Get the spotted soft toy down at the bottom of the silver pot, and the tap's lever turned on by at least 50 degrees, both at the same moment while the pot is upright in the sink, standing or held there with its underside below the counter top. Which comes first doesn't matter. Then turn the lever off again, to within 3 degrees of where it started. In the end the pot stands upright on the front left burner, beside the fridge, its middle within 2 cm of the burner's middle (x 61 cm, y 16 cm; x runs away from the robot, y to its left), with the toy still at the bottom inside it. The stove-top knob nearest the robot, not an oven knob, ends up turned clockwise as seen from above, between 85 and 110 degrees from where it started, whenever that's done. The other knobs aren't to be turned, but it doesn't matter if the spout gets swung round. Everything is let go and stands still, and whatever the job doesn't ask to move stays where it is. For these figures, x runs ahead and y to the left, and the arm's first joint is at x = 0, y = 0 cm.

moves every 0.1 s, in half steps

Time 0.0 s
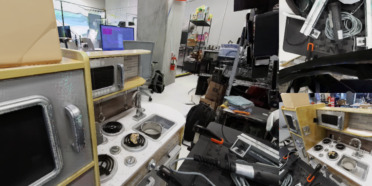C521 R558516316529596503453517413089e637421253

R486518509500500502460
R475534517500498504460
R453562532498498506463
R440582543498496506473
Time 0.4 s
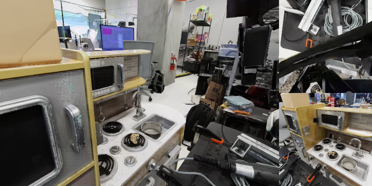C521 R555519318527596504453517413065e636420254

R428602555496496506483
R423612562496496506493
R417618568496496506500
R415620570496496506500
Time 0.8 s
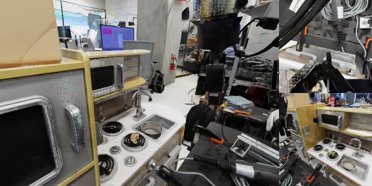C521 R545534324521598504454514412048e621413265

R409618570496496506500
R407618570496496506500
R403620572496496506500
R403622572496496508500
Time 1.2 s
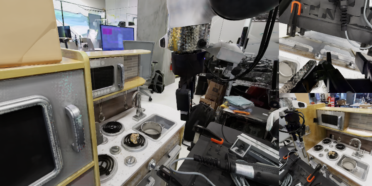C521 R532552334516599504457510410048e598410284

R401624573496498508500
R403626572496498508500
R403626572496498508500
R403628574496498510500
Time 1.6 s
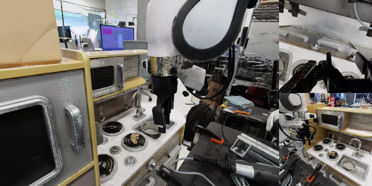C521 R519568342511599502459506409048e580417302

R401628575498498510500
R403628574498498510500
R403626574498496510500
R403626574498496510500
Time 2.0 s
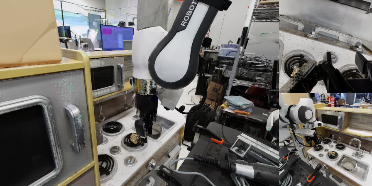C521 R507585351506600500460503408048e566429317

R409616570500494510500
R417606568500494510500
R433588559500494508500
R444570551500494506500
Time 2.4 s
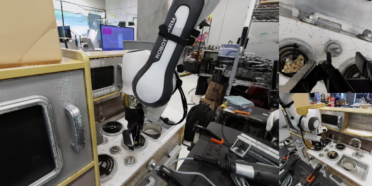C521 R497600358502600499461500408048e557443326

R460544538502496506500
R473524527502496504500
R483508519
R491500514
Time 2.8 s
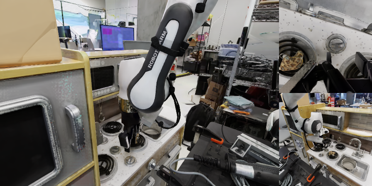C521 R494604360501600499461500408048e554448328

R493498512
R494498510
R496500508
R500502506
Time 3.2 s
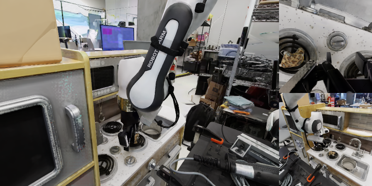C521 R493604361501600500462500407048e554448329

R500502504
hold
hold
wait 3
R504526498500496500506
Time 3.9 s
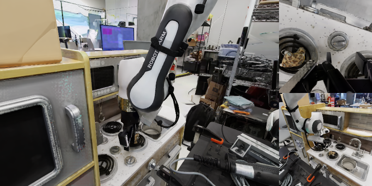C521 R493604362501600500463500407049e554449329

R506548496500494500506
R508554496
R506560500
R504554502502496500500
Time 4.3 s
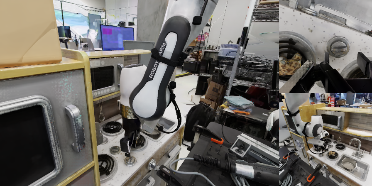C521 R494611361500600499465499406054e553453331

R500542504
R498536504
R496528502
R496524502
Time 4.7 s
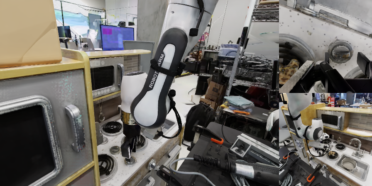C521 R495617361500600499466499406054e551458332

R496520502
R498518504
R498516504
R498514504
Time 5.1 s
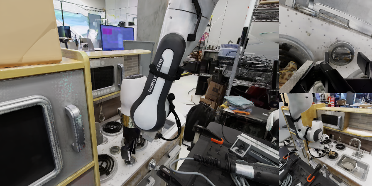C521 R494619361500600499466499406054e550460333

R498512502
R498508502
R498506502
R498506502
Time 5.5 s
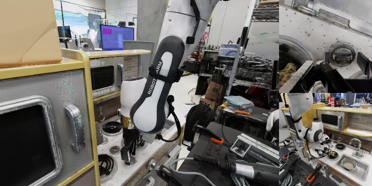C521 R494621361500600499466499406054e549461333

R500504502
R500504502502500498460
R500502502502500498460
R500500502502500500460
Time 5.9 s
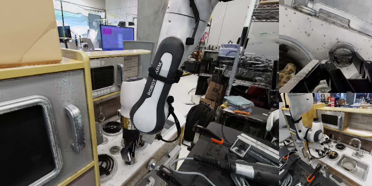C521 R494621361500600499466499406037e549462333

R500500502502500498460
R500500502502500498466
R500500502502500498466
R500500502502500498466
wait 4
R500500502502520498490
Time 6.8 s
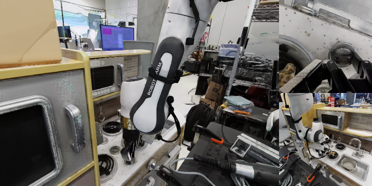C521 R494621361500600499466499406035e549462333

R500500502502538498490
R500500502502576498490
R500500502502606498490
R500500502502632500490
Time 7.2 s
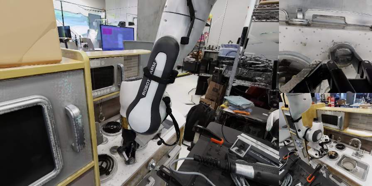C521 R494621361500600499435499424035e547461330

R500500502502646500490
R502500502502654500490
R502500502502656498490
R502500502502646498490
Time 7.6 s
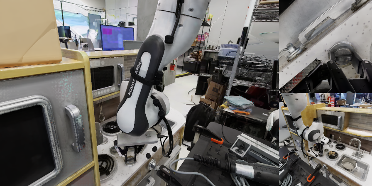C521 R494621361500600499402500479035e543461324

R502500502502636498490
R502500502502608498490
R502500502500584498490
R502500502500554498490
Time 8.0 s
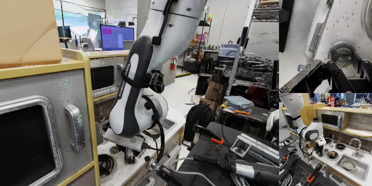C521 R494621361500600501407499538035e539462318

R502500502498532498490
R502500502498520498490
R502500502498514498490
R502500502498510498515
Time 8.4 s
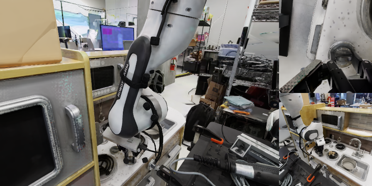C521 R494621361500600501410499544035e538462317

R502500502498510498515
R502500502498506498515
R504500496496504498508
R502502490
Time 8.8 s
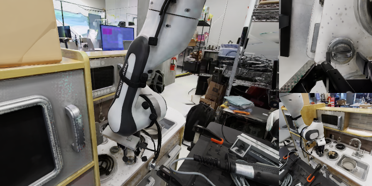C521 R494621363500600500412500548050e538462316

R499502488
R500500490
R500500492
R500500494
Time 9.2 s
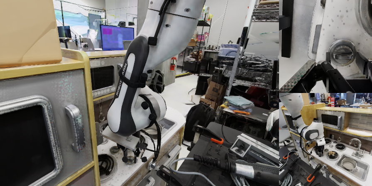C521 R494621362501600500412501548050e538462316

R500500496
hold
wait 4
R502472500
R502446500
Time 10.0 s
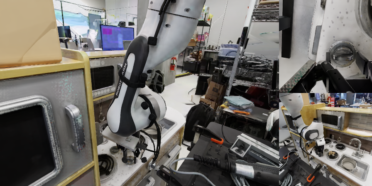C521 R494621361500600499412501548050e538461316

R503410512500498500512
R507378524500494500512
R514380537500478498509
R520396545500460498500
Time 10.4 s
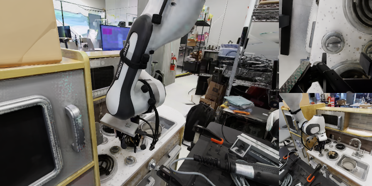C521 R492609366499600499411499545062e542454316

R524422553500446498500
R527444563500440498500
R527458571500438496500
R519464575500438498500
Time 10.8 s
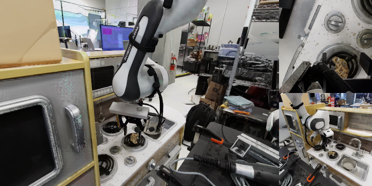C521 R496601375500600500402500520062e547449319

R509466574500442498500
R503468570500444500500
R501472556500454500500
R500478546500460500500
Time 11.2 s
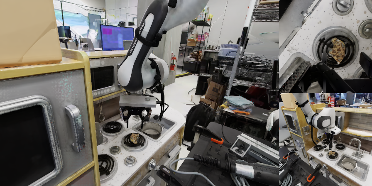C521 R497597385500600500400500497062e551449325

R499484528500472498500
R497490514500482498500
R496492504500488498500
R496494502500490498500
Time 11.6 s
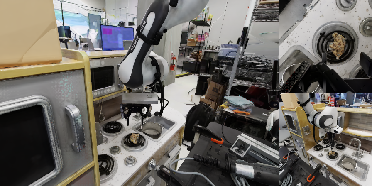C521 R497596387500600499400500490062e552449326

R496496502502492498500
R498496504502492498500
R500496504502494498500
R500496504
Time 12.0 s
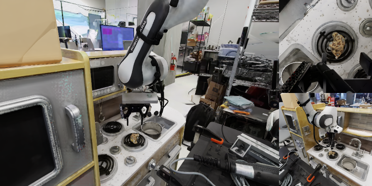C521 R497596388500600500401500487062e552449326

hold
hold
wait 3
R504530498
R504556494
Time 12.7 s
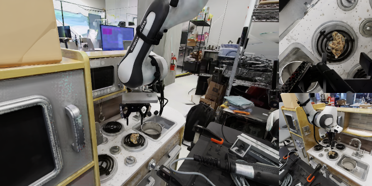C521 R497596388501600500401501486062e552449326

R504558494
R498570498
R490568502
R486564505
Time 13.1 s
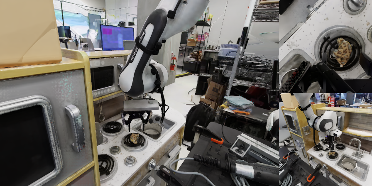C521 R499604386503600498401503486062e550454328

R484560505502502506500
R484552507502502506500
R484544507502502506500
R484538509502502506500
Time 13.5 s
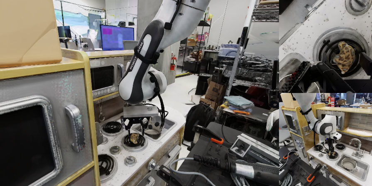C521 R499610386503600498401503486062e548458329

R484532507502502506500
R484528507504502506500
R484526505504502508500
R486524505504502506500
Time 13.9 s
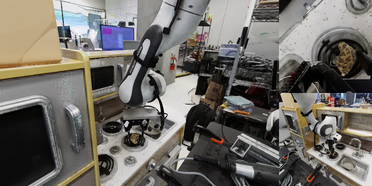C521 R499613386503600499401503486062e548460330

R486524503502502506500
R486522505502502506500
R486520505502502506500
R488518505502502506500
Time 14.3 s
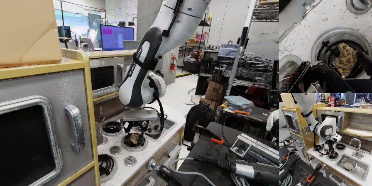C521 R499614386503600499401503486062e547461330

R488516503502502506500
R488516503502502506460
R488514503502502506460
R490512502502502506460
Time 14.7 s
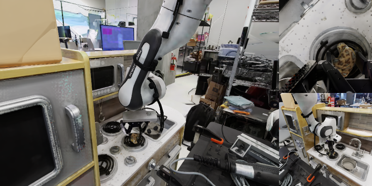C521 R498615386502600499401502486043e547462331

R492510502502502504460
R496506500500502502462
R496502500500500502465
R498502498500500500466
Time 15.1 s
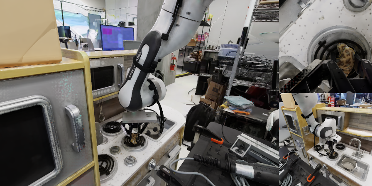C521 R497616387501600500401501487034e547463331

R500502498500500500466
R500500498
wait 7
R500478498
R500456500
R508434508
R517412515
R540420540502500502490
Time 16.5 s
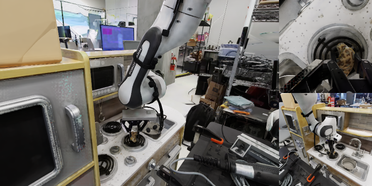C521 R496612388500600501401500487033e548461331

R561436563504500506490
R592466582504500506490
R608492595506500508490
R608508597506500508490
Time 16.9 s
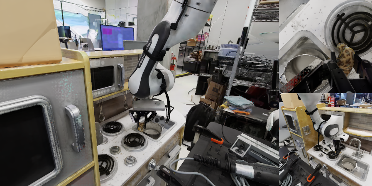C521 R505607400497600504401498486033e554458335

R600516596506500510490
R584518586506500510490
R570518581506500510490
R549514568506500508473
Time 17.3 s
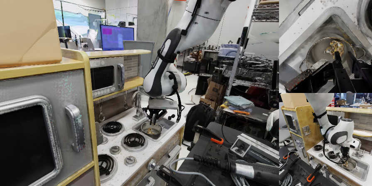C521 R522611415493599507401494487015e563460344

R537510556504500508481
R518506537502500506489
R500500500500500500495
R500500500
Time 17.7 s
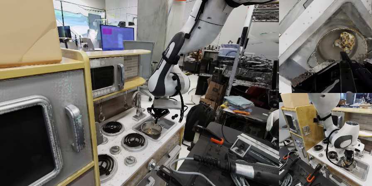C521 R526612419491599508401492487000e567463348

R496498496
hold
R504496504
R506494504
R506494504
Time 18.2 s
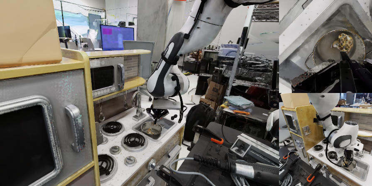C521 R525612419491599508401492486000e566463347

R506496504
R504496502
R502496500
R500496498
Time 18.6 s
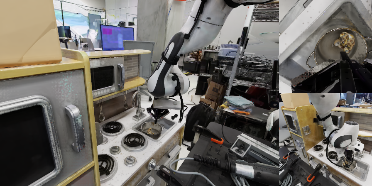C521 R525612420491599509401492487000e566463347

R500496496
R500496496
R502498496
R502498498
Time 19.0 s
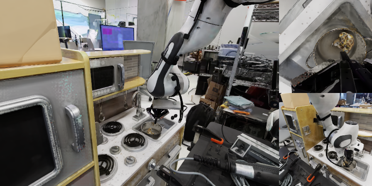C521 R525612419491599509401492487000e566463347

R502498498
R502498498
R496506496496504500540
R490514496492510500540
R484520499490512498540
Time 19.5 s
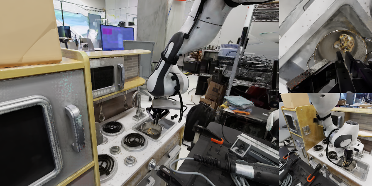C521 R525612418492599506401493490018e566463347

R480524501492512498532
R478528505492512500523
R480532505494510500513
R482534507494510500500
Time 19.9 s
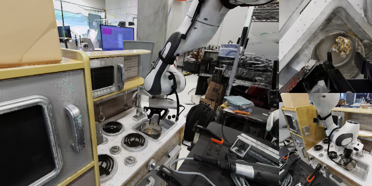C521 R523613418493600503400494494046e565464347

R482534507494512500500
R482532507494510500500
R484528507496508500500
R488524509
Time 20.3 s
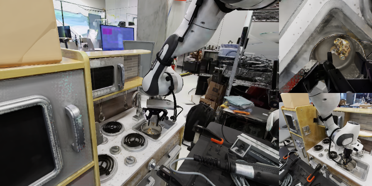C521 R522616418494600500400494499045e564467347

R492520508
R494518506
R494516506
R494516504
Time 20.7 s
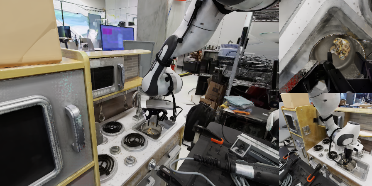C521 R522616418495600500400495500045e563468347

R494514504
R496512502
R498506502
R498502502
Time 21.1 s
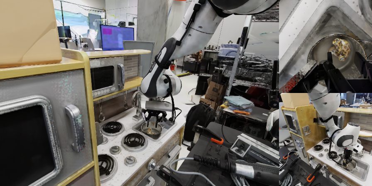C521 R521618418494600499400494501045e563470348

hold
hold
hold
hold
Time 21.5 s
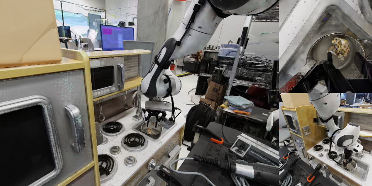C521 R521618419494600500400494501045e563470348

hold
hold
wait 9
R500504496
R500510496502498502500
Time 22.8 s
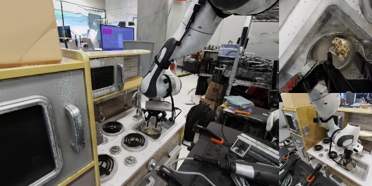C521 R521618419494600500400494500045e563470348

R498514494
R496514496
R494518498
R492522500
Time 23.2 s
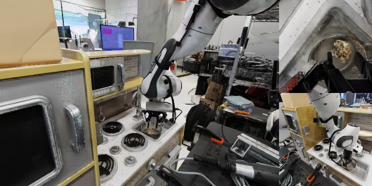C521 R521619418494600499400494500045e563470348

R490524502
R490528502
R488530505
R486530507
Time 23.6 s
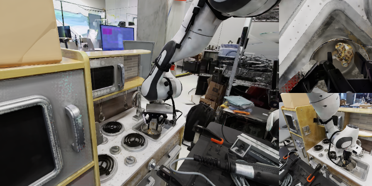C521 R522621417495600499400495500045e562471348

R484530509
R484530511
R483530513
R483532513
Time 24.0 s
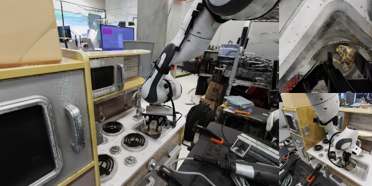C521 R522624416495600499400495499045e562473348

R483532513
R483532513
R483532513
R483534513
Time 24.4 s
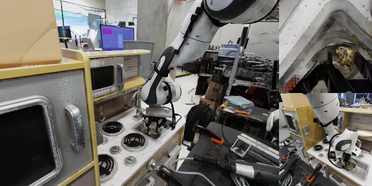C521 R522626416495600499400495499045e562475349

R485530513
R485528513
R485526513
R485524513
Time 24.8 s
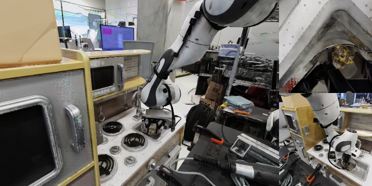C521 R521628417495600499400495499045e562478349

R484522511
R484520511
R484516511
R484514511502500504460
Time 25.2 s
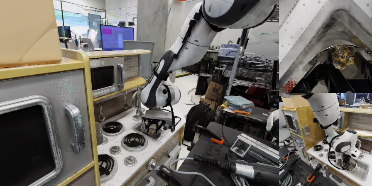C521 R521629417495600499400495499043e562479349

R484514511502500504460
R486514511502500504460
R488514509502500502469
R494510506502502502479
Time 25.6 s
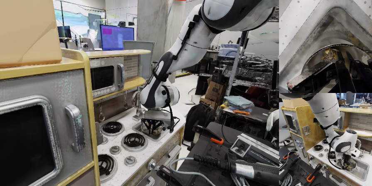C521 R520631417494600500400494499007e561480349

R496506506500502502489
hold
hold
R502496500
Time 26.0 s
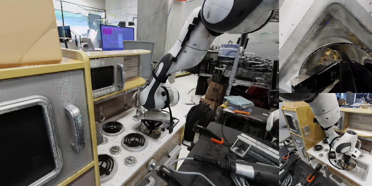C521 R519631418493600500400493499000e561482350

R502496498
R502498496
R502498494
R502498494
R502498496
R504498496
R504498496
R504498496
R504498496
R504498496
R504496496
R502496498
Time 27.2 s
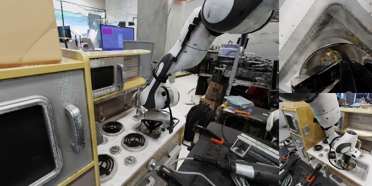C521 R519631418493600500400493500000e562482350

R502496498
R502496500
R502496500
R502496500
R500496498
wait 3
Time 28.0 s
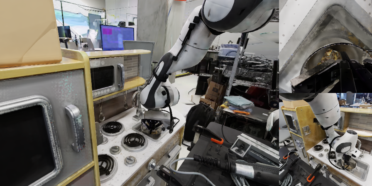C521 R519631418493600500400493500000e562480350

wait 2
R502478502
R502454502
R506442508502508496540
R511438512502516492540
R515452513503528486540
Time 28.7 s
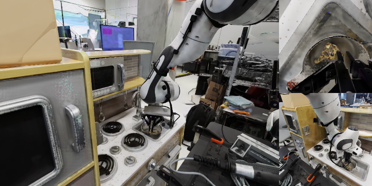C521 R520624420494600500400494504018e561476348

R513468511505538480535
R508482510505544478526
R502490510507546478516
R501494516507548478507
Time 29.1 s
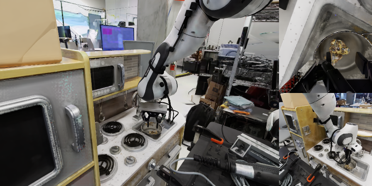C521 R523620420505600501403505525048e555473343

R499496526507548480500
R497502530507544482500
R496508534509540484500
R495514532507532486500
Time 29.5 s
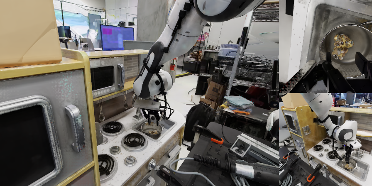C521 R524617422515599501412513545048e551474340

R493518528507526488500
R489520523506516492500
R487520519506508496500
R487520517
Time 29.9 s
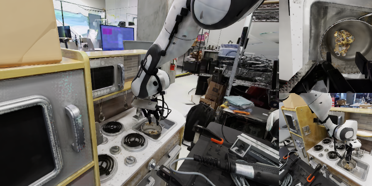C521 R525617423520598501417516553048e549477339

R487518515
R487516515
R487516513
R488514511
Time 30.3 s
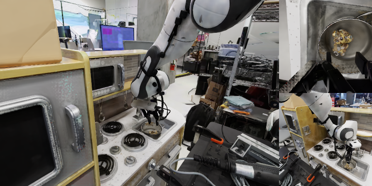C521 R524618424520598502417516553048e549479339

R490512506
R494508504
R498502504
hold
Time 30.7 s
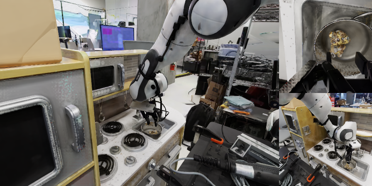C521 R523620425520598503417516553048e548481338

R502494500
R502496498
R502496496
R502496496
R502496496
R502496496
R502496496
R502496496
R502496496
R502496496
R502498496
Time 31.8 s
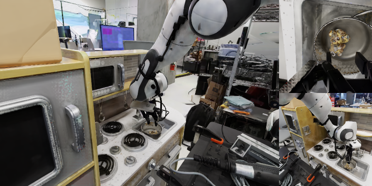C521 R523619425520598503417516553048e548481339

R502498496
hold
hold
hold
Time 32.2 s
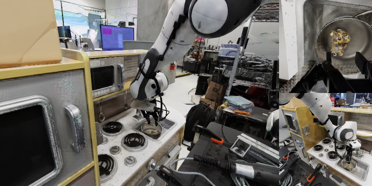C521 R523619425520598502417516554048e548481339

hold
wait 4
R500506504500500500500
R500512504502502500500
R502518506502504500500
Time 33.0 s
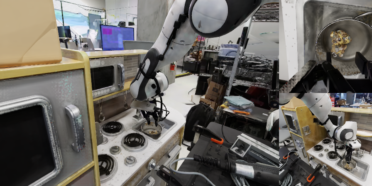C521 R523619424520598502417516554048e548481339

R502522508504506498500
R504528510504508498500
R502528510506508498500
R502530510506508498500
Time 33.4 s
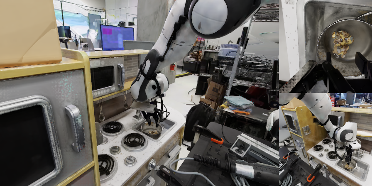C521 R525620424520598501419516556048e548481339

R501532514508508498500
R499532516508508498500
R497534518508506500500
R497534520508504500500
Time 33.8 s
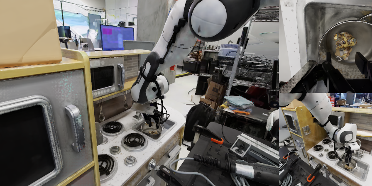C521 R525623423521598501420517558048e548483339

R497534522508504500500
R497534522508502500500
R497536522508502500500
R495534522508502500500
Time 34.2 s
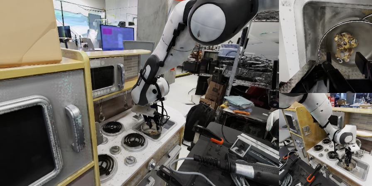C521 R526625423522598501421517558048e548484339

R495536522508502500500
R495536522508502500500
R495536522508502502500
R497536520508502502500
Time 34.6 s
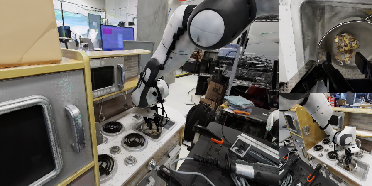C521 R527628423522598501421517559048e548487340

R497538520506502502500
R495536518506502502500
R495536518506502502500
R493538518506502502500
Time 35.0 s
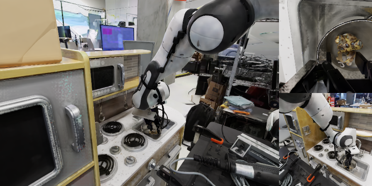C521 R528630424522598501421517559048e549489340

R493534518506502502500
R493536518506502502500
R493536518506502502500
R493532516506502502500
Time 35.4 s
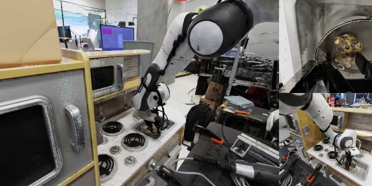C521 R528632424522598501421517559048e549491341

R493532516506502502500
R493530516506502502500
R491528516506502502500
R491528514506502502500
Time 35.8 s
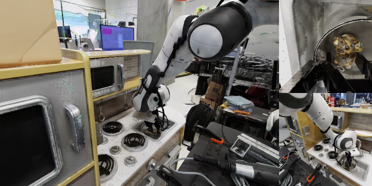C521 R528634424522598501421517559048e550493341

R491524514506502502500
R491522514506502502500
R491520514506500502500
R491520514506500502500
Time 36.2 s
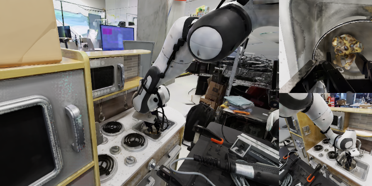C521 R528635425522598502421516559048e550494341

R493518512
R496514508
R498508506
R500500506
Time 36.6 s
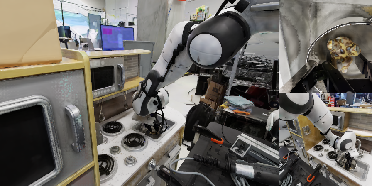C521 R527638426521598504421515559048e550497341

R502496504
R504494502
R504494500
R504496498
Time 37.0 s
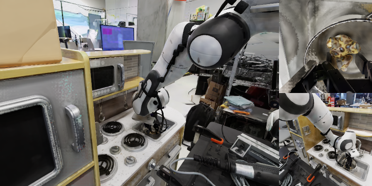C521 R527637427521598504421514559048e550497341

R502496496
R502498496
R502498494
R502498494
R502498494
R502498496
R502498494
R502498496
R502498496
R502496496
R502496498
R502496498
R500496500
R500496500
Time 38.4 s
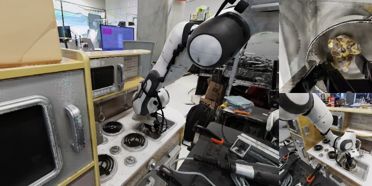C521 R527637426521598504421515559048e550497341

hold
hold
hold
hold
hold
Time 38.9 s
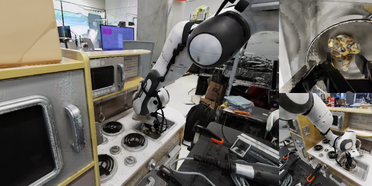C521 R527637426521598504421515559048e550496341

R500500500500500500460
R500500500500500500460
R500500500500500500460
R500500500500500500466
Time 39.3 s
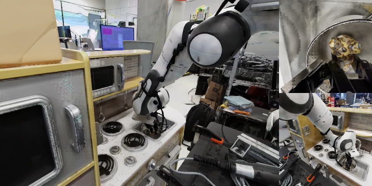C521 R527637426521598504421515559030e550496341

R500500500500500500470
R500500500500500500470
R500500500500500500470
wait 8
R500492498
R498482496
R496470496502500504490
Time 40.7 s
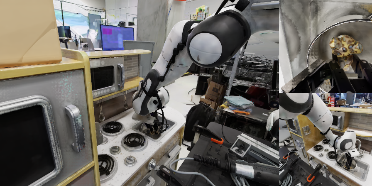C521 R527636426521598504421515559029e550495341

R492458496502500506490
R488452499505498512490
R484452501507496516490
R488466499507496514490
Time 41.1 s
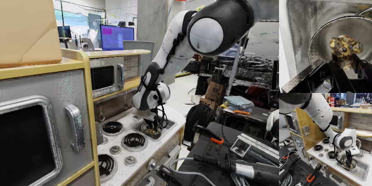C521 R526630427518598506420511560029e549489340

R492482494504498510490
R494494494502498506490
R494500496
R492502500
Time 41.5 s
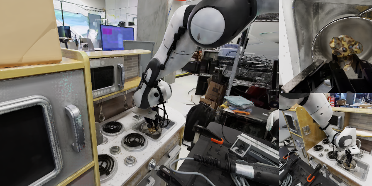C521 R526628426516598506420510559029e549486340

R490502502502498506490
R492502502
R496500502
hold
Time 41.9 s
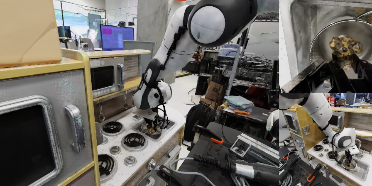C521 R525628425515599507419508559029e549486340

R500498504
hold
hold
hold
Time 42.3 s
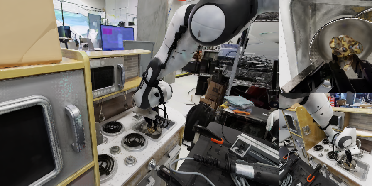C521 R525628426514599507420507559029e549485341

hold
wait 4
R500514500
R500526500
R502538500
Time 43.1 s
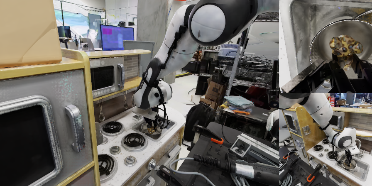C521 R524628425513599507419507559029e549485341

R504546504
R502546508
R499542514
R497534516
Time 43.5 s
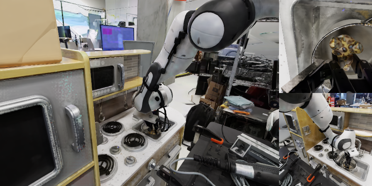C521 R526633424514599506419509559029e550489341

R495528516
R493522514
R493518514
R493516512504502500517
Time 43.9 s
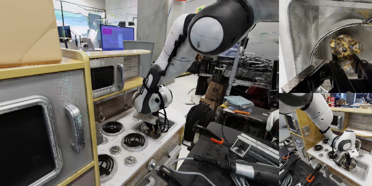C521 R526634424514599506419508558029e550490341

R495514512504502500517
R495514512504502500517
R495514512504502500510
R496512510
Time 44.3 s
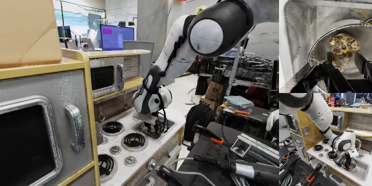C521 R525635425514599506419508558046e550492341

R498510508
R502506508
R502500506
R502498504
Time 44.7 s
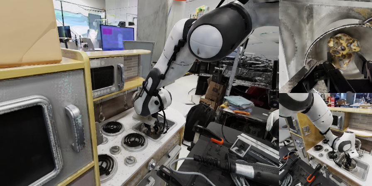C521 R525637426514599507420507559046e550494341

R502496502
R502496498
R498466494
R494436492
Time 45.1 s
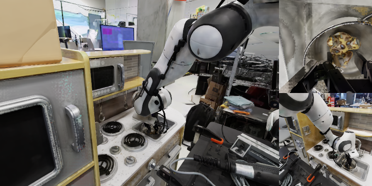C521 R525636427514599508420507559046e550493341

R491402488498494502500
R491374480496488502500
R501374474492472504500
R509384468490458506500
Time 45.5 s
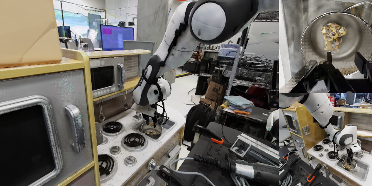C521 R522622430512599510416504554046e550483341

R516402461488448511500
R518416461489444513500
R516430461489450513491
R514438465490456510491
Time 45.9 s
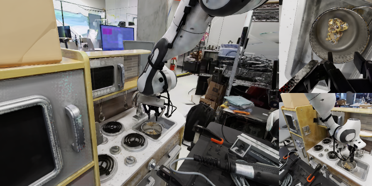C521 R524612429505600509406501534040e555471342

R508454466492470506494
R504468466494480504500
R501480468496488502500
R499486470496490502500
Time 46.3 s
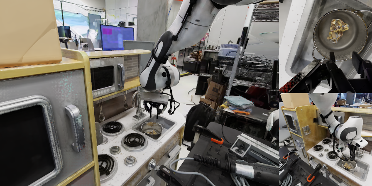C521 R524608428502600507404500527037e558466343

R501490474498492502500
R501488478498492502500
R503488482
R503488486
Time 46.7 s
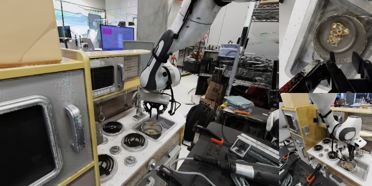C521 R524608425501600507403500524037e558464343

R504492494
R502496498
hold
R500504502
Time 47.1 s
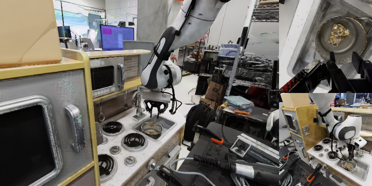C521 R524606424501600506403499523037e559463342

R498506502
R498506504
R498504504
R498504504
R498504504
R498504504
R498504504
R498504504
R498504504
R498504504
R498504504
R498502504
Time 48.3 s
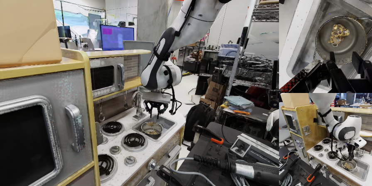C521 R524607424501600506403499523037e559463343

hold
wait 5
Re498500498
R502500500e498502500
R504502502498498500500e500504500
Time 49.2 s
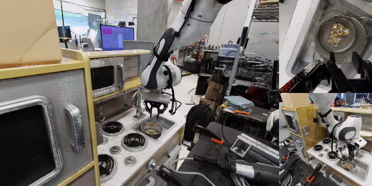C521 R524607425501600507403499523037e559463343

R504502504496494502500e500506502
R504504506496490502500e502508504
R504506508494486504500e502510506
R504506508492482506500e504512508
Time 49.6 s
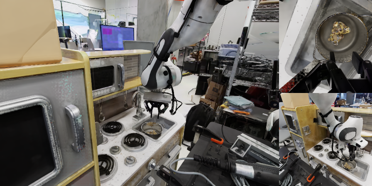C521 R525607426500600507402498520037e559464343

R504508510490480508500e507514512
R503508512490478510500e509516514
R503508514491474512500e509518514
R501508516491472514500e511520516
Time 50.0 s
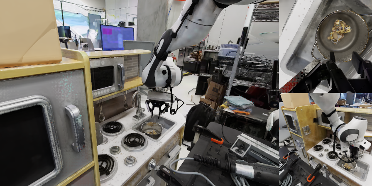C521 R526608428495600504401494511037e560466345

R499508516493470516500e511522516
R497508518493468518500e511522516
R495508520495466520500e511524518
R491508522497464520500e513526517
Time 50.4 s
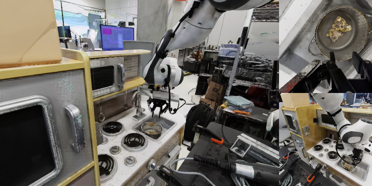C521 R527609431487599500401487497037e561469346

R487508525499462524500e513528517
R485506525501462526500e515528517
R483506527505460528500e515528517
R481504531509460528500e515528517
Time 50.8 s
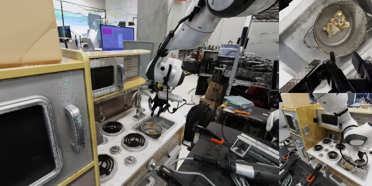C521 R526610435476597499405476480037e563472349

R479500533511460530500e517530517
R476498535513460531500e517530517
R476496537517460531500e517530517
R474494541521460531500e517532517
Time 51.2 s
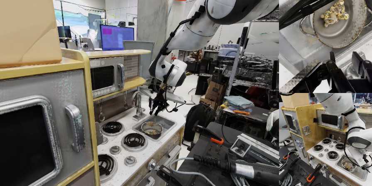C521 R524610439464593500413467463037e565475350

R474492543525462531500e517532517
R472488545528462533500e517532515
R474486547529464531500e519532515
R474484549531466531500e519530515
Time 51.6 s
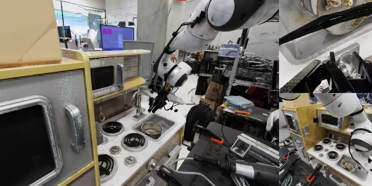C521 R520609446449586505428461443037e567479353

R476482549533468529500e519530515
R476480549535470526500e519530513
R478478549537472524500e517528511
R478476549537474524500e517526511
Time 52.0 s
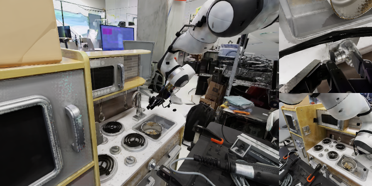C521 R518606452439578511441464428037e569482354

R480476549537476522500e515526511
R482476547537480520500e514524509
R486476545535482518500e514524509
R488478541533484517500e514522507
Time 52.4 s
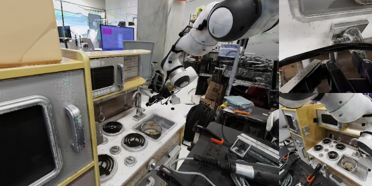C521 R516603458431570517451472418037e571484355

R490478537531486515500e512520507
R491480532529488513500e512518505
R491482528525490511500e510516506
R493486522518492509500e508514504
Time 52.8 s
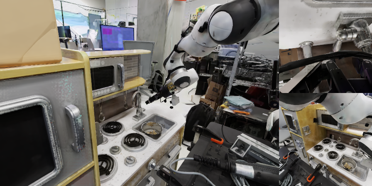C521 R515601462427565522456479413037e572486356

R493488518514494507500e506512504
R495492512510494506500e506508504
R496494510508496504500
R496494508506496504500
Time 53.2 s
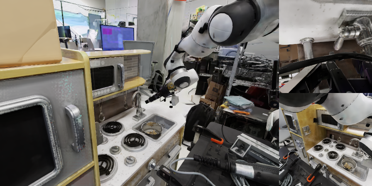C521 R515600463426563523457482411037e572487356

R498494506506498504500
R498494506
R500496504
hold
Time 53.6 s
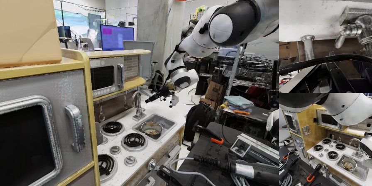C521 R515599464425562523458483411037e573487356

hold
hold
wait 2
R492508500492506502500
R486514503484512505500
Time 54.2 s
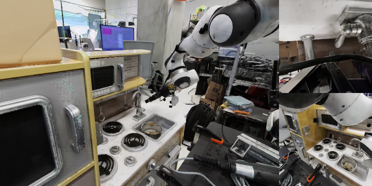C521 R514599464425562523458483411037e573487356

R478524505472522507500
R474532509464528510500
R471536513460532510500
R469540515458534510500
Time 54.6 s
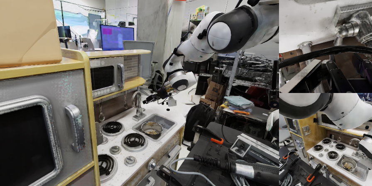C521 R510603464423560522450466420037e573493356

R473536515462532508500
R477534515468528503500
R479532515478520499500
R479530515488512497500
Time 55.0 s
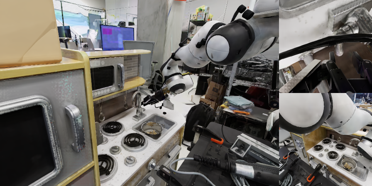C521 R507606465423559522444452432037e573500356

R477530515494508494500
R475532515496506494500
R475534515498504492500
R475534515498504492500
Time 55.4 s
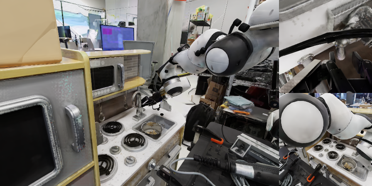C521 R503609466422559522443451434037e573508355

R479528513498504492488
R482522511500504492488
R486518509500504492491
R490514506500504492500
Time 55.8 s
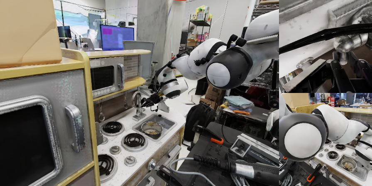C521 R500612467422559522443450434025e575516353

R494510506500502492500
R498508506500502492500
R500506504498504492500
R502506504498504492500
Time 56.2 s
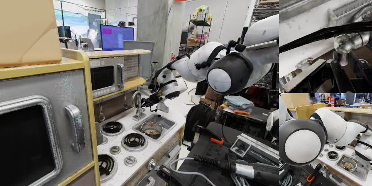C521 R500612467423559523443451434025e575519352

R502506504498504492475
R500506504498502492475
R500506502500502494478
R500506502500502496478e498504498
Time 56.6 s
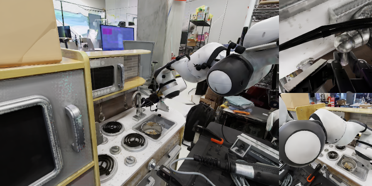C521 R500612467424561522442451435022e575520352

R500506502502504498478
R500506502
R500506502
R500506502
R500506502
R502498500512494495490
R502490498522486491490
R506480494532478489490
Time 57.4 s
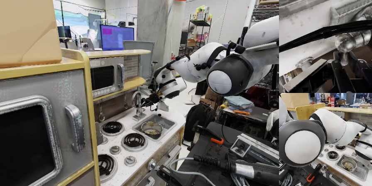C521 R500612468424561522444456430022e575519352

R512470489536476488490
R521460483536474488490
R529452477538472488490
R537454470536472488490
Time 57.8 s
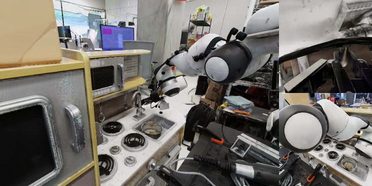C521 R501609467425561523452472417022e573511354

R543458466532476491490e495362520
R543466466524482493490e501380518
R544474464518486497490
R542480464516490499490
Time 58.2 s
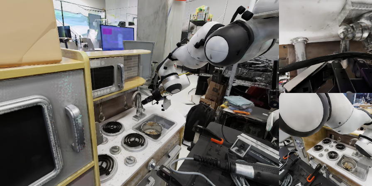C521 R503606465424560524459484410022e572500355

R543486466514492501490
R543490466512494503490
R543494466514494509490
R542496464517496515490
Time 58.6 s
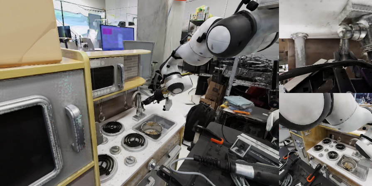C521 R505604464422556526462490408021e573496356

R541498466515496513490
R539500468510498510490
R535502470
R533504472
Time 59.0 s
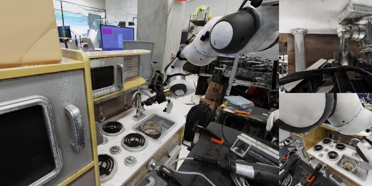C521 R506604463418550528464493407022e576495358

R531504475
R529506475
R529506477
R527506477
R527506477
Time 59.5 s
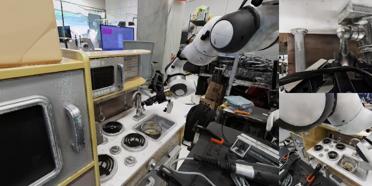C521 R506603463418550528464493407021e576494358

R527506477498500498514
R527506477498500498508
R527506477498500498508
R519500477
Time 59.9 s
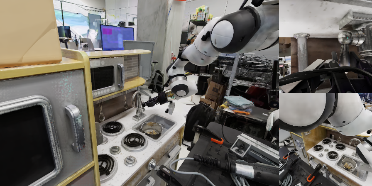C521 R510605462419551528463493407029e577494358

R505492478
R499492480
R495496480
R495504482
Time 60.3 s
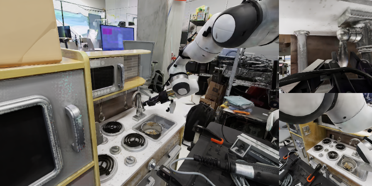C521 R510603461419551528464494407029e577490358

R497508486
R498510492
R508496498
R516480501
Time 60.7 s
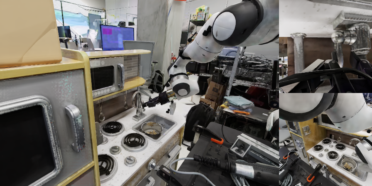C521 R510604459419551528464493407029e577489358

R524470501
R530462503
R524470501500500500471
R514482501500500500471
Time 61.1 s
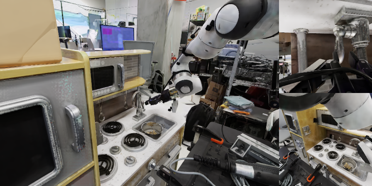C521 R513600459418551528463493407020e578485358

R506494500500498500475
R500500500500498500485
R486508509496500498495
R473512519494502496500
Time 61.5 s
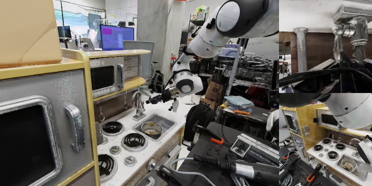C521 R513599459418550528464492407000e578484358

R459518530488504495500
R450526540482508491500
R452538546479508487500
R456546548479510485500
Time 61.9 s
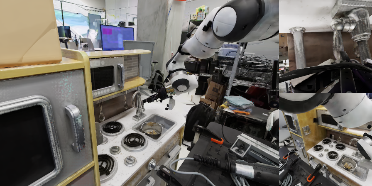C521 R508599461419553525461485409000e576488358

R464548544481508487500
R474548539485508489500
R482544535490508490500
R489540531492506490500
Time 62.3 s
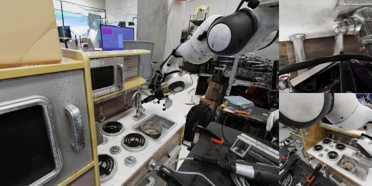C521 R504603464422557523458479411000e573495356

R491534526494506490500
R491530524496504490500
R489528521496504492500
R491528518496504492500
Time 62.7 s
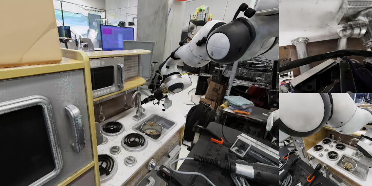C521 R504605466422559523457477413000e573500356

R491530516498504492500
R491530512500502492500
R491528512500502492500
R492526510500502492500
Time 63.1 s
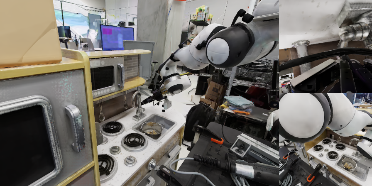C521 R504606466423559522457476413000e574503356

R492522510500502492500
R492518510500502492500
R492516510500502492500
R492516510500502492500
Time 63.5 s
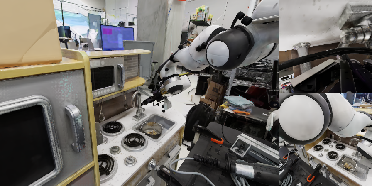C521 R504607466423560522456476413000e574504356

R496494510
R498470508
R512462501504500498530
R524454497506498498530
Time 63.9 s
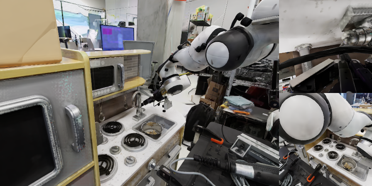C521 R506608466425562522456477413009e573503356

R532450493508496498526
R530448493508496500517
R526450493508496502507
R520452491506496504500
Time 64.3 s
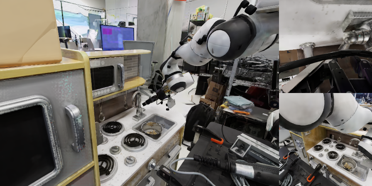C521 R511606466426564523456481412030e574497357

R514456491506496504500
R510456492504496506500
R508456492506496506500
R508454492506496506500
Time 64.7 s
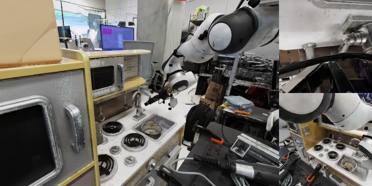C521 R514605465427565523457483411030e574493357

R502456494504498508500
R496458496504498508500
R492460498504498508500
R490462498504498508500
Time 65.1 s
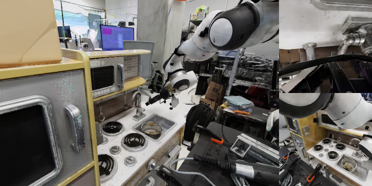C521 R515604464428565523457484411030e574490357

R488462501502498508500
R486464501502498510500
R488466501502498508500
R494476500502498506500
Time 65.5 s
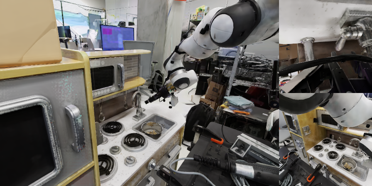C521 R514600464426563523458483411030e574488357

R498488500
hold
R502504500
R500506500
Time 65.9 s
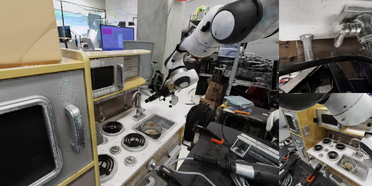C521 R514599464425562523459483410030e575487357

R500506502
R498504502
R498504502
R498504502
R500504504
R500504504
R500504504
R500504504
R500504504
R500504504
R500502504
R500502504
hold
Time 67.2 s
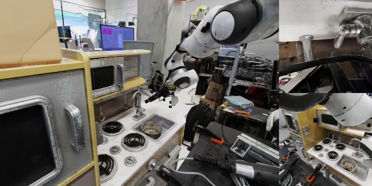C521 R514600464425562523459483410030e575487357

hold
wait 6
R500500498e498498500
R500504492496500498500e500498500
R501510486494498494500e500496500
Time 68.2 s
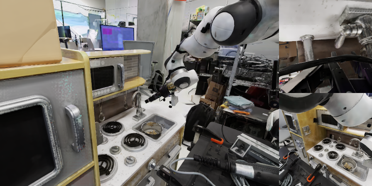C521 R514600464425562523459483410030e575488357

R503518476490494490500e502494500
R506524466485492487500e502492500
R506528458483490483500e504490502
R510530452481490481500e506488502
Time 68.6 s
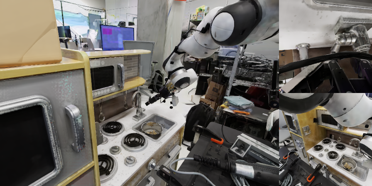C521 R515603460428568516462481409030e575488357

R514532447481488477500e508486502
R518532445481488473500e508482502
R521532443481488471500e510480502
R521528443483488469500e510476502
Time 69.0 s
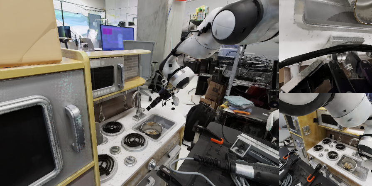C521 R517609453437577504467477408030e576488358

R523524443485488469500e510472502
R524518445486488467500e510468502
R524512447488488466500e510466502
R524504451490488466500e510462502
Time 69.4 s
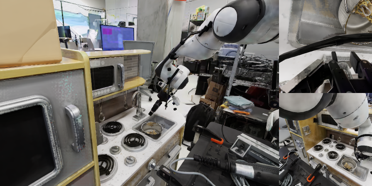C521 R521615446451587494470477408030e577488358

R522498457495488468500e510460502
R520492461497488468500e510458502
R518488465501488470500e512458499
R515486469503488470500e512458499
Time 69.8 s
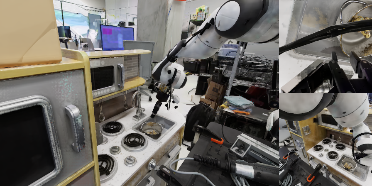C521 R524617443467594490473480406030e578486358

R513482473505488474500e512458499
R509480478505490476500e510460500
R507478482507490480500e510460500
R503478484507492482500e510462500
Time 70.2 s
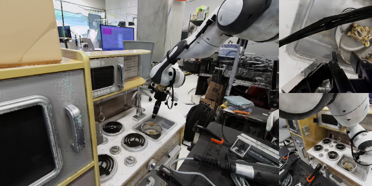C521 R526616442479597491477487404030e579485359

R501478484507492486500e510464500
R499478486507494488500e510464500
R499478486506496490500e508466500
R499478486504496494500e508468500
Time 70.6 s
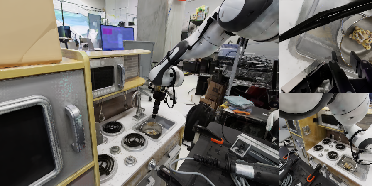C521 R526616442486599494479491403030e579484359

R497480486e506468498
R497480486
R497482486
R497482486
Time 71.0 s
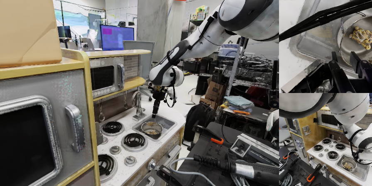C521 R526615442486599495480492402030e580483359

R499484484
R501490484
R503498488
R504502492
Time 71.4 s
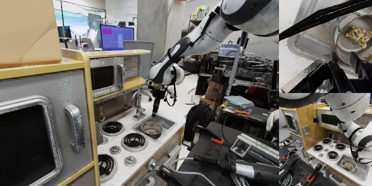C521 R526613440487599495480492402030e580480358

R502506498
R500506500
R498504504
R496502504
R496502504
R496502504
R498502504
R498502504
R498502504
R498502504
R498502504
R498502504
R498504502
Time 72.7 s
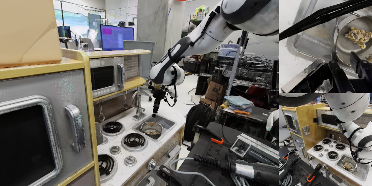C521 R526613440486599495480492402030e580479358

R498504502
R498504500
R498504500
hold
hold
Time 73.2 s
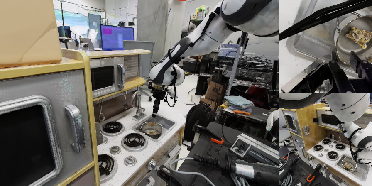C521 R526613440486599495480492402030e580480358

hold
hold
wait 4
R504522500500500500495
R504546502500500500495
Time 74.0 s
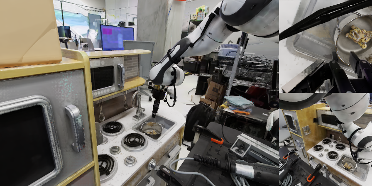C521 R526614440486599495480492402027e580481359

R504562504
R504570508
R502568510
R499562512
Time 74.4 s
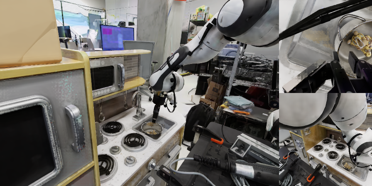C521 R526622439486599493479491403025e580487359

R497544514
R497530514
R499518514
R501512512
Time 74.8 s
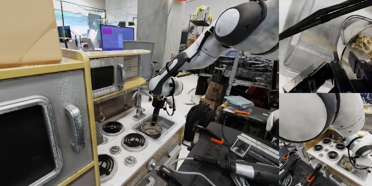C521 R526628439486599494478491403025e579493359

R502508510
R502506510
R502504508504496498475
R502504508504496498475
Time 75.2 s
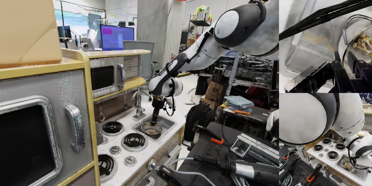C521 R526628440486599494478491403016e579494359

R502504506502496498478
R502504506502498500489
R502504502502498500493
R502504502502498500493
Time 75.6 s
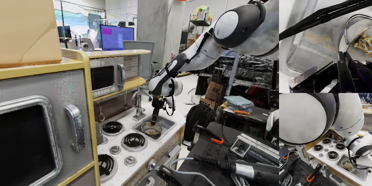C521 R526628440487599495479492403007e579495359

R502504502502498500493
R504504502
R504504502
R504504500
R502504500
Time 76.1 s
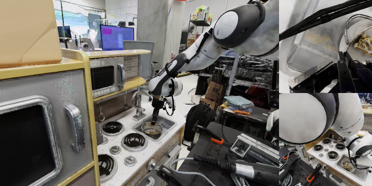C521 R526628441487599495480492402007e579494359

R502482500
R502460500
R502428500
R500400494
R497374488
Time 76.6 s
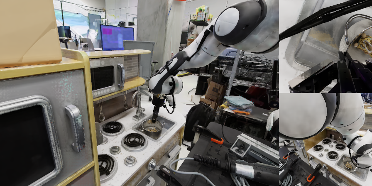C521 R526624443487599498480495402007e579491359

R499362482
R503372476492502500493
R505386470492504500493
R504418466490504500493
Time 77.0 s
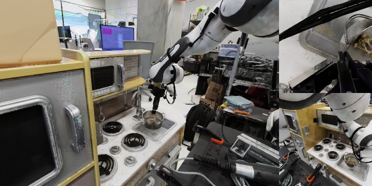C521 R526611445487599499481497402007e579481358

R504444462490504500493
R502464462488504501493
R500472466490504500493
R499474470490504500493
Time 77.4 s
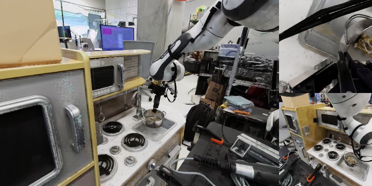C521 R526607444487599499481496402007e580477358

R499472472490504500493
R497472476492504502493
R497476482494504502493
R499486488
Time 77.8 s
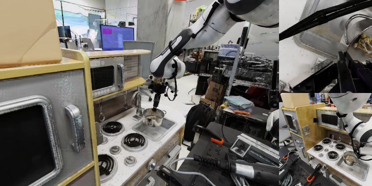C521 R526604441487599495480493402007e581473357

R502496494
R500504498
R500508502
R498506504
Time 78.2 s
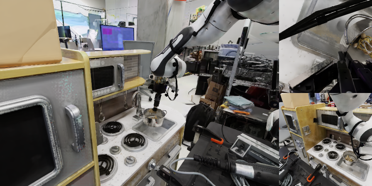C521 R526603440487599494479492403007e581472357

R496504506
R496504508
R496504508
R496504508
R496504508
R496504508
R496504506
R496504506
R498504504
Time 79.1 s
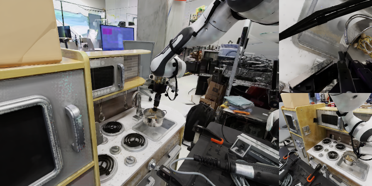C521 R526603440486599495479492403007e581472357

R498504504
hold
hold
hold
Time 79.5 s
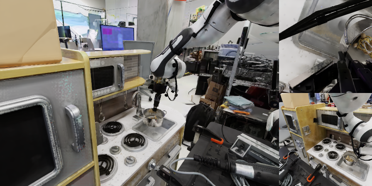C521 R526604441486599495479492403007e581473357

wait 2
R485498475500506500493
R472496451500512500493
R459496426500518498493
R454490406500520498493
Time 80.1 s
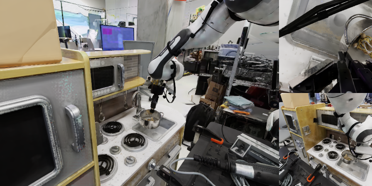C521 R520606437485599496474492404007e579472356

R457482398498522496493
R482478421498518496493
R490474422500518494493
R494474422500520496493
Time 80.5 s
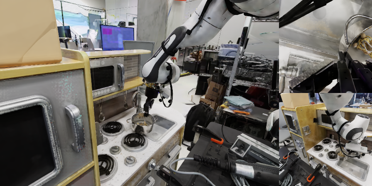C521 R512605426484599497466492406007e574467353

R488476410500524496493
R495478424500518496493
R490478420500518494493
R488476418500520494493
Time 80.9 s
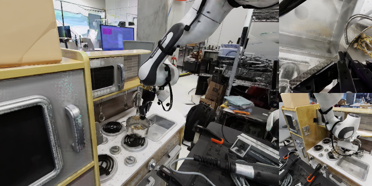C521 R506605416484599498457492410007e570463349

R482476411500522494493
R491478428500518496493
R489478424500518496493
R489476424500520496493
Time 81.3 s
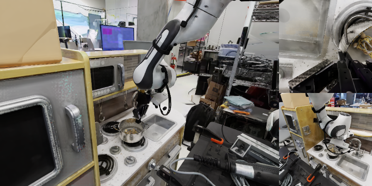C521 R500604406484599499449491414007e565459345

R484478417500524496493
R493478432500518496493
R489478426500518496493
R489478424500520496493
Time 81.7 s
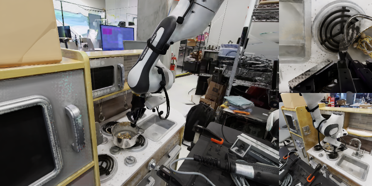C521 R495604397484599500443491418007e561457341

R482478417500524496493
R491478432502518496493
R489478428502518496493
R487478427502520496493
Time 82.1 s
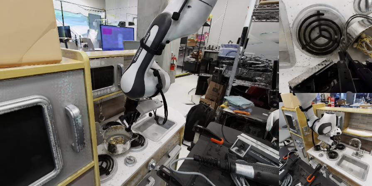C521 R488603386484599502435491425007e555454334

R484478421500524496493
R493478436500518496493
R489478432500518496493
R487478431500520496493
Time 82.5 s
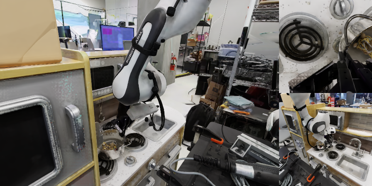C521 R483602376485599503428491431007e550453327

R485478427502522496493
R491480440502518496493
R496488446502516498493
R500494456500514498493
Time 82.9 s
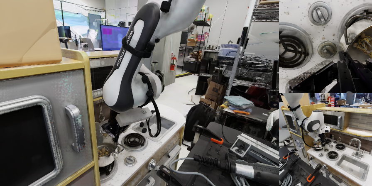C521 R477602366486599504423492437007e545452320

R506500462500514498493
R511498473500510498493
R515508485502508498493
R518514493
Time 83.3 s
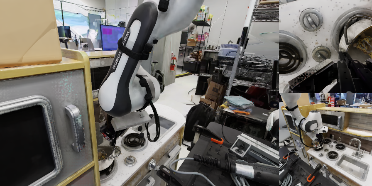C521 R475603362486599505420491440007e544452318

R520520499
R518522499
R516520499
R512518501
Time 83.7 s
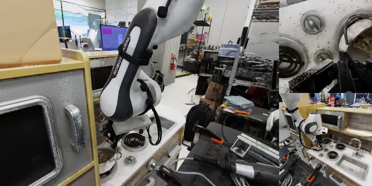C521 R477605362486599505420492440007e543454318

R510518502
R508516502
R506512502
R506510502
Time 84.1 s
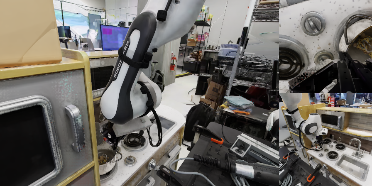C521 R477607362486599506420492441007e542455318

R506510502
R508510502
R508510500500502498519
R508510500500502498519
R508508500500502498518
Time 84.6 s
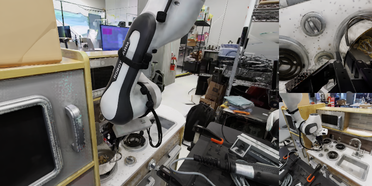C521 R477608362487599505420492441022e542455318

R506504502500500498508
hold
R500494502
R500494500
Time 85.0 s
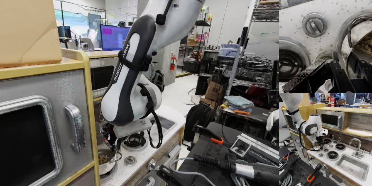C521 R478609363487599506419493441026e542456318

R500496498
R502496498
R502496498
R502496498
R502496498
R502496498
R502496498
R502496498
R502496498
R504498498
R504498498
R504500498
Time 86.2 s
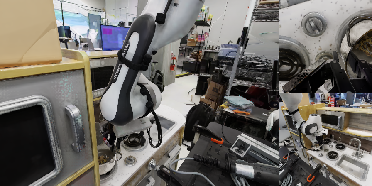C521 R477608362487599506420493441026e542455318

R504500498
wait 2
R502476500
R502450500
R522420499
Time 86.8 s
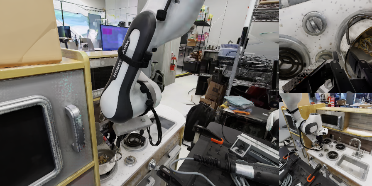C521 R477605363487599506420493441026e543453317

R542398498
R570400497
R592408498
R594428496498498500534
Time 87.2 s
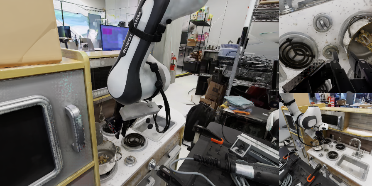C521 R485592364487599506419493442028e550442315

R586446496498498500534
R556466495500498502531
R528480493500496502521
R508490492500496502512
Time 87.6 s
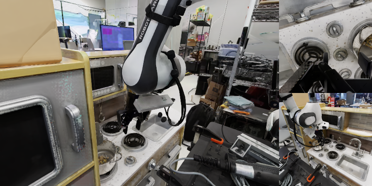C521 R494587364489599505418494443059e556435314

R496496494
R494498498
R494498500
R494498502
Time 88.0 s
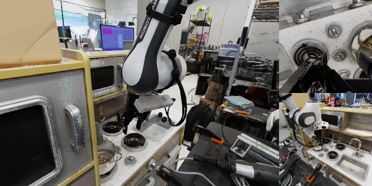C521 R494587363488599505419493442060e556435314

R496498504
R496498504
R498500506
R498500504
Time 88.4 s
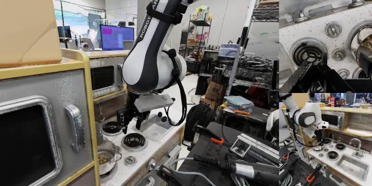C521 R494587363488599505420493441060e556435314

hold
hold
hold
hold
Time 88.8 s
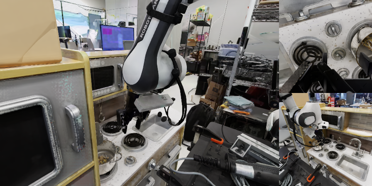C521 R494586363487599505420493441060e557435314

hold
hold
hold
hold
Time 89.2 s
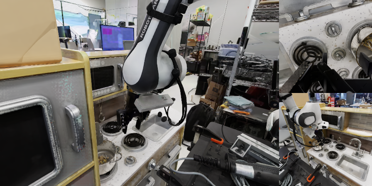C521 R494586363487599505420493441060e557435314

hold
hold
hold
hold
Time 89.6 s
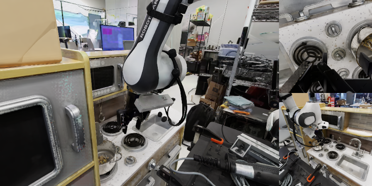C521 R494586363487599505420493441060e557435314

done
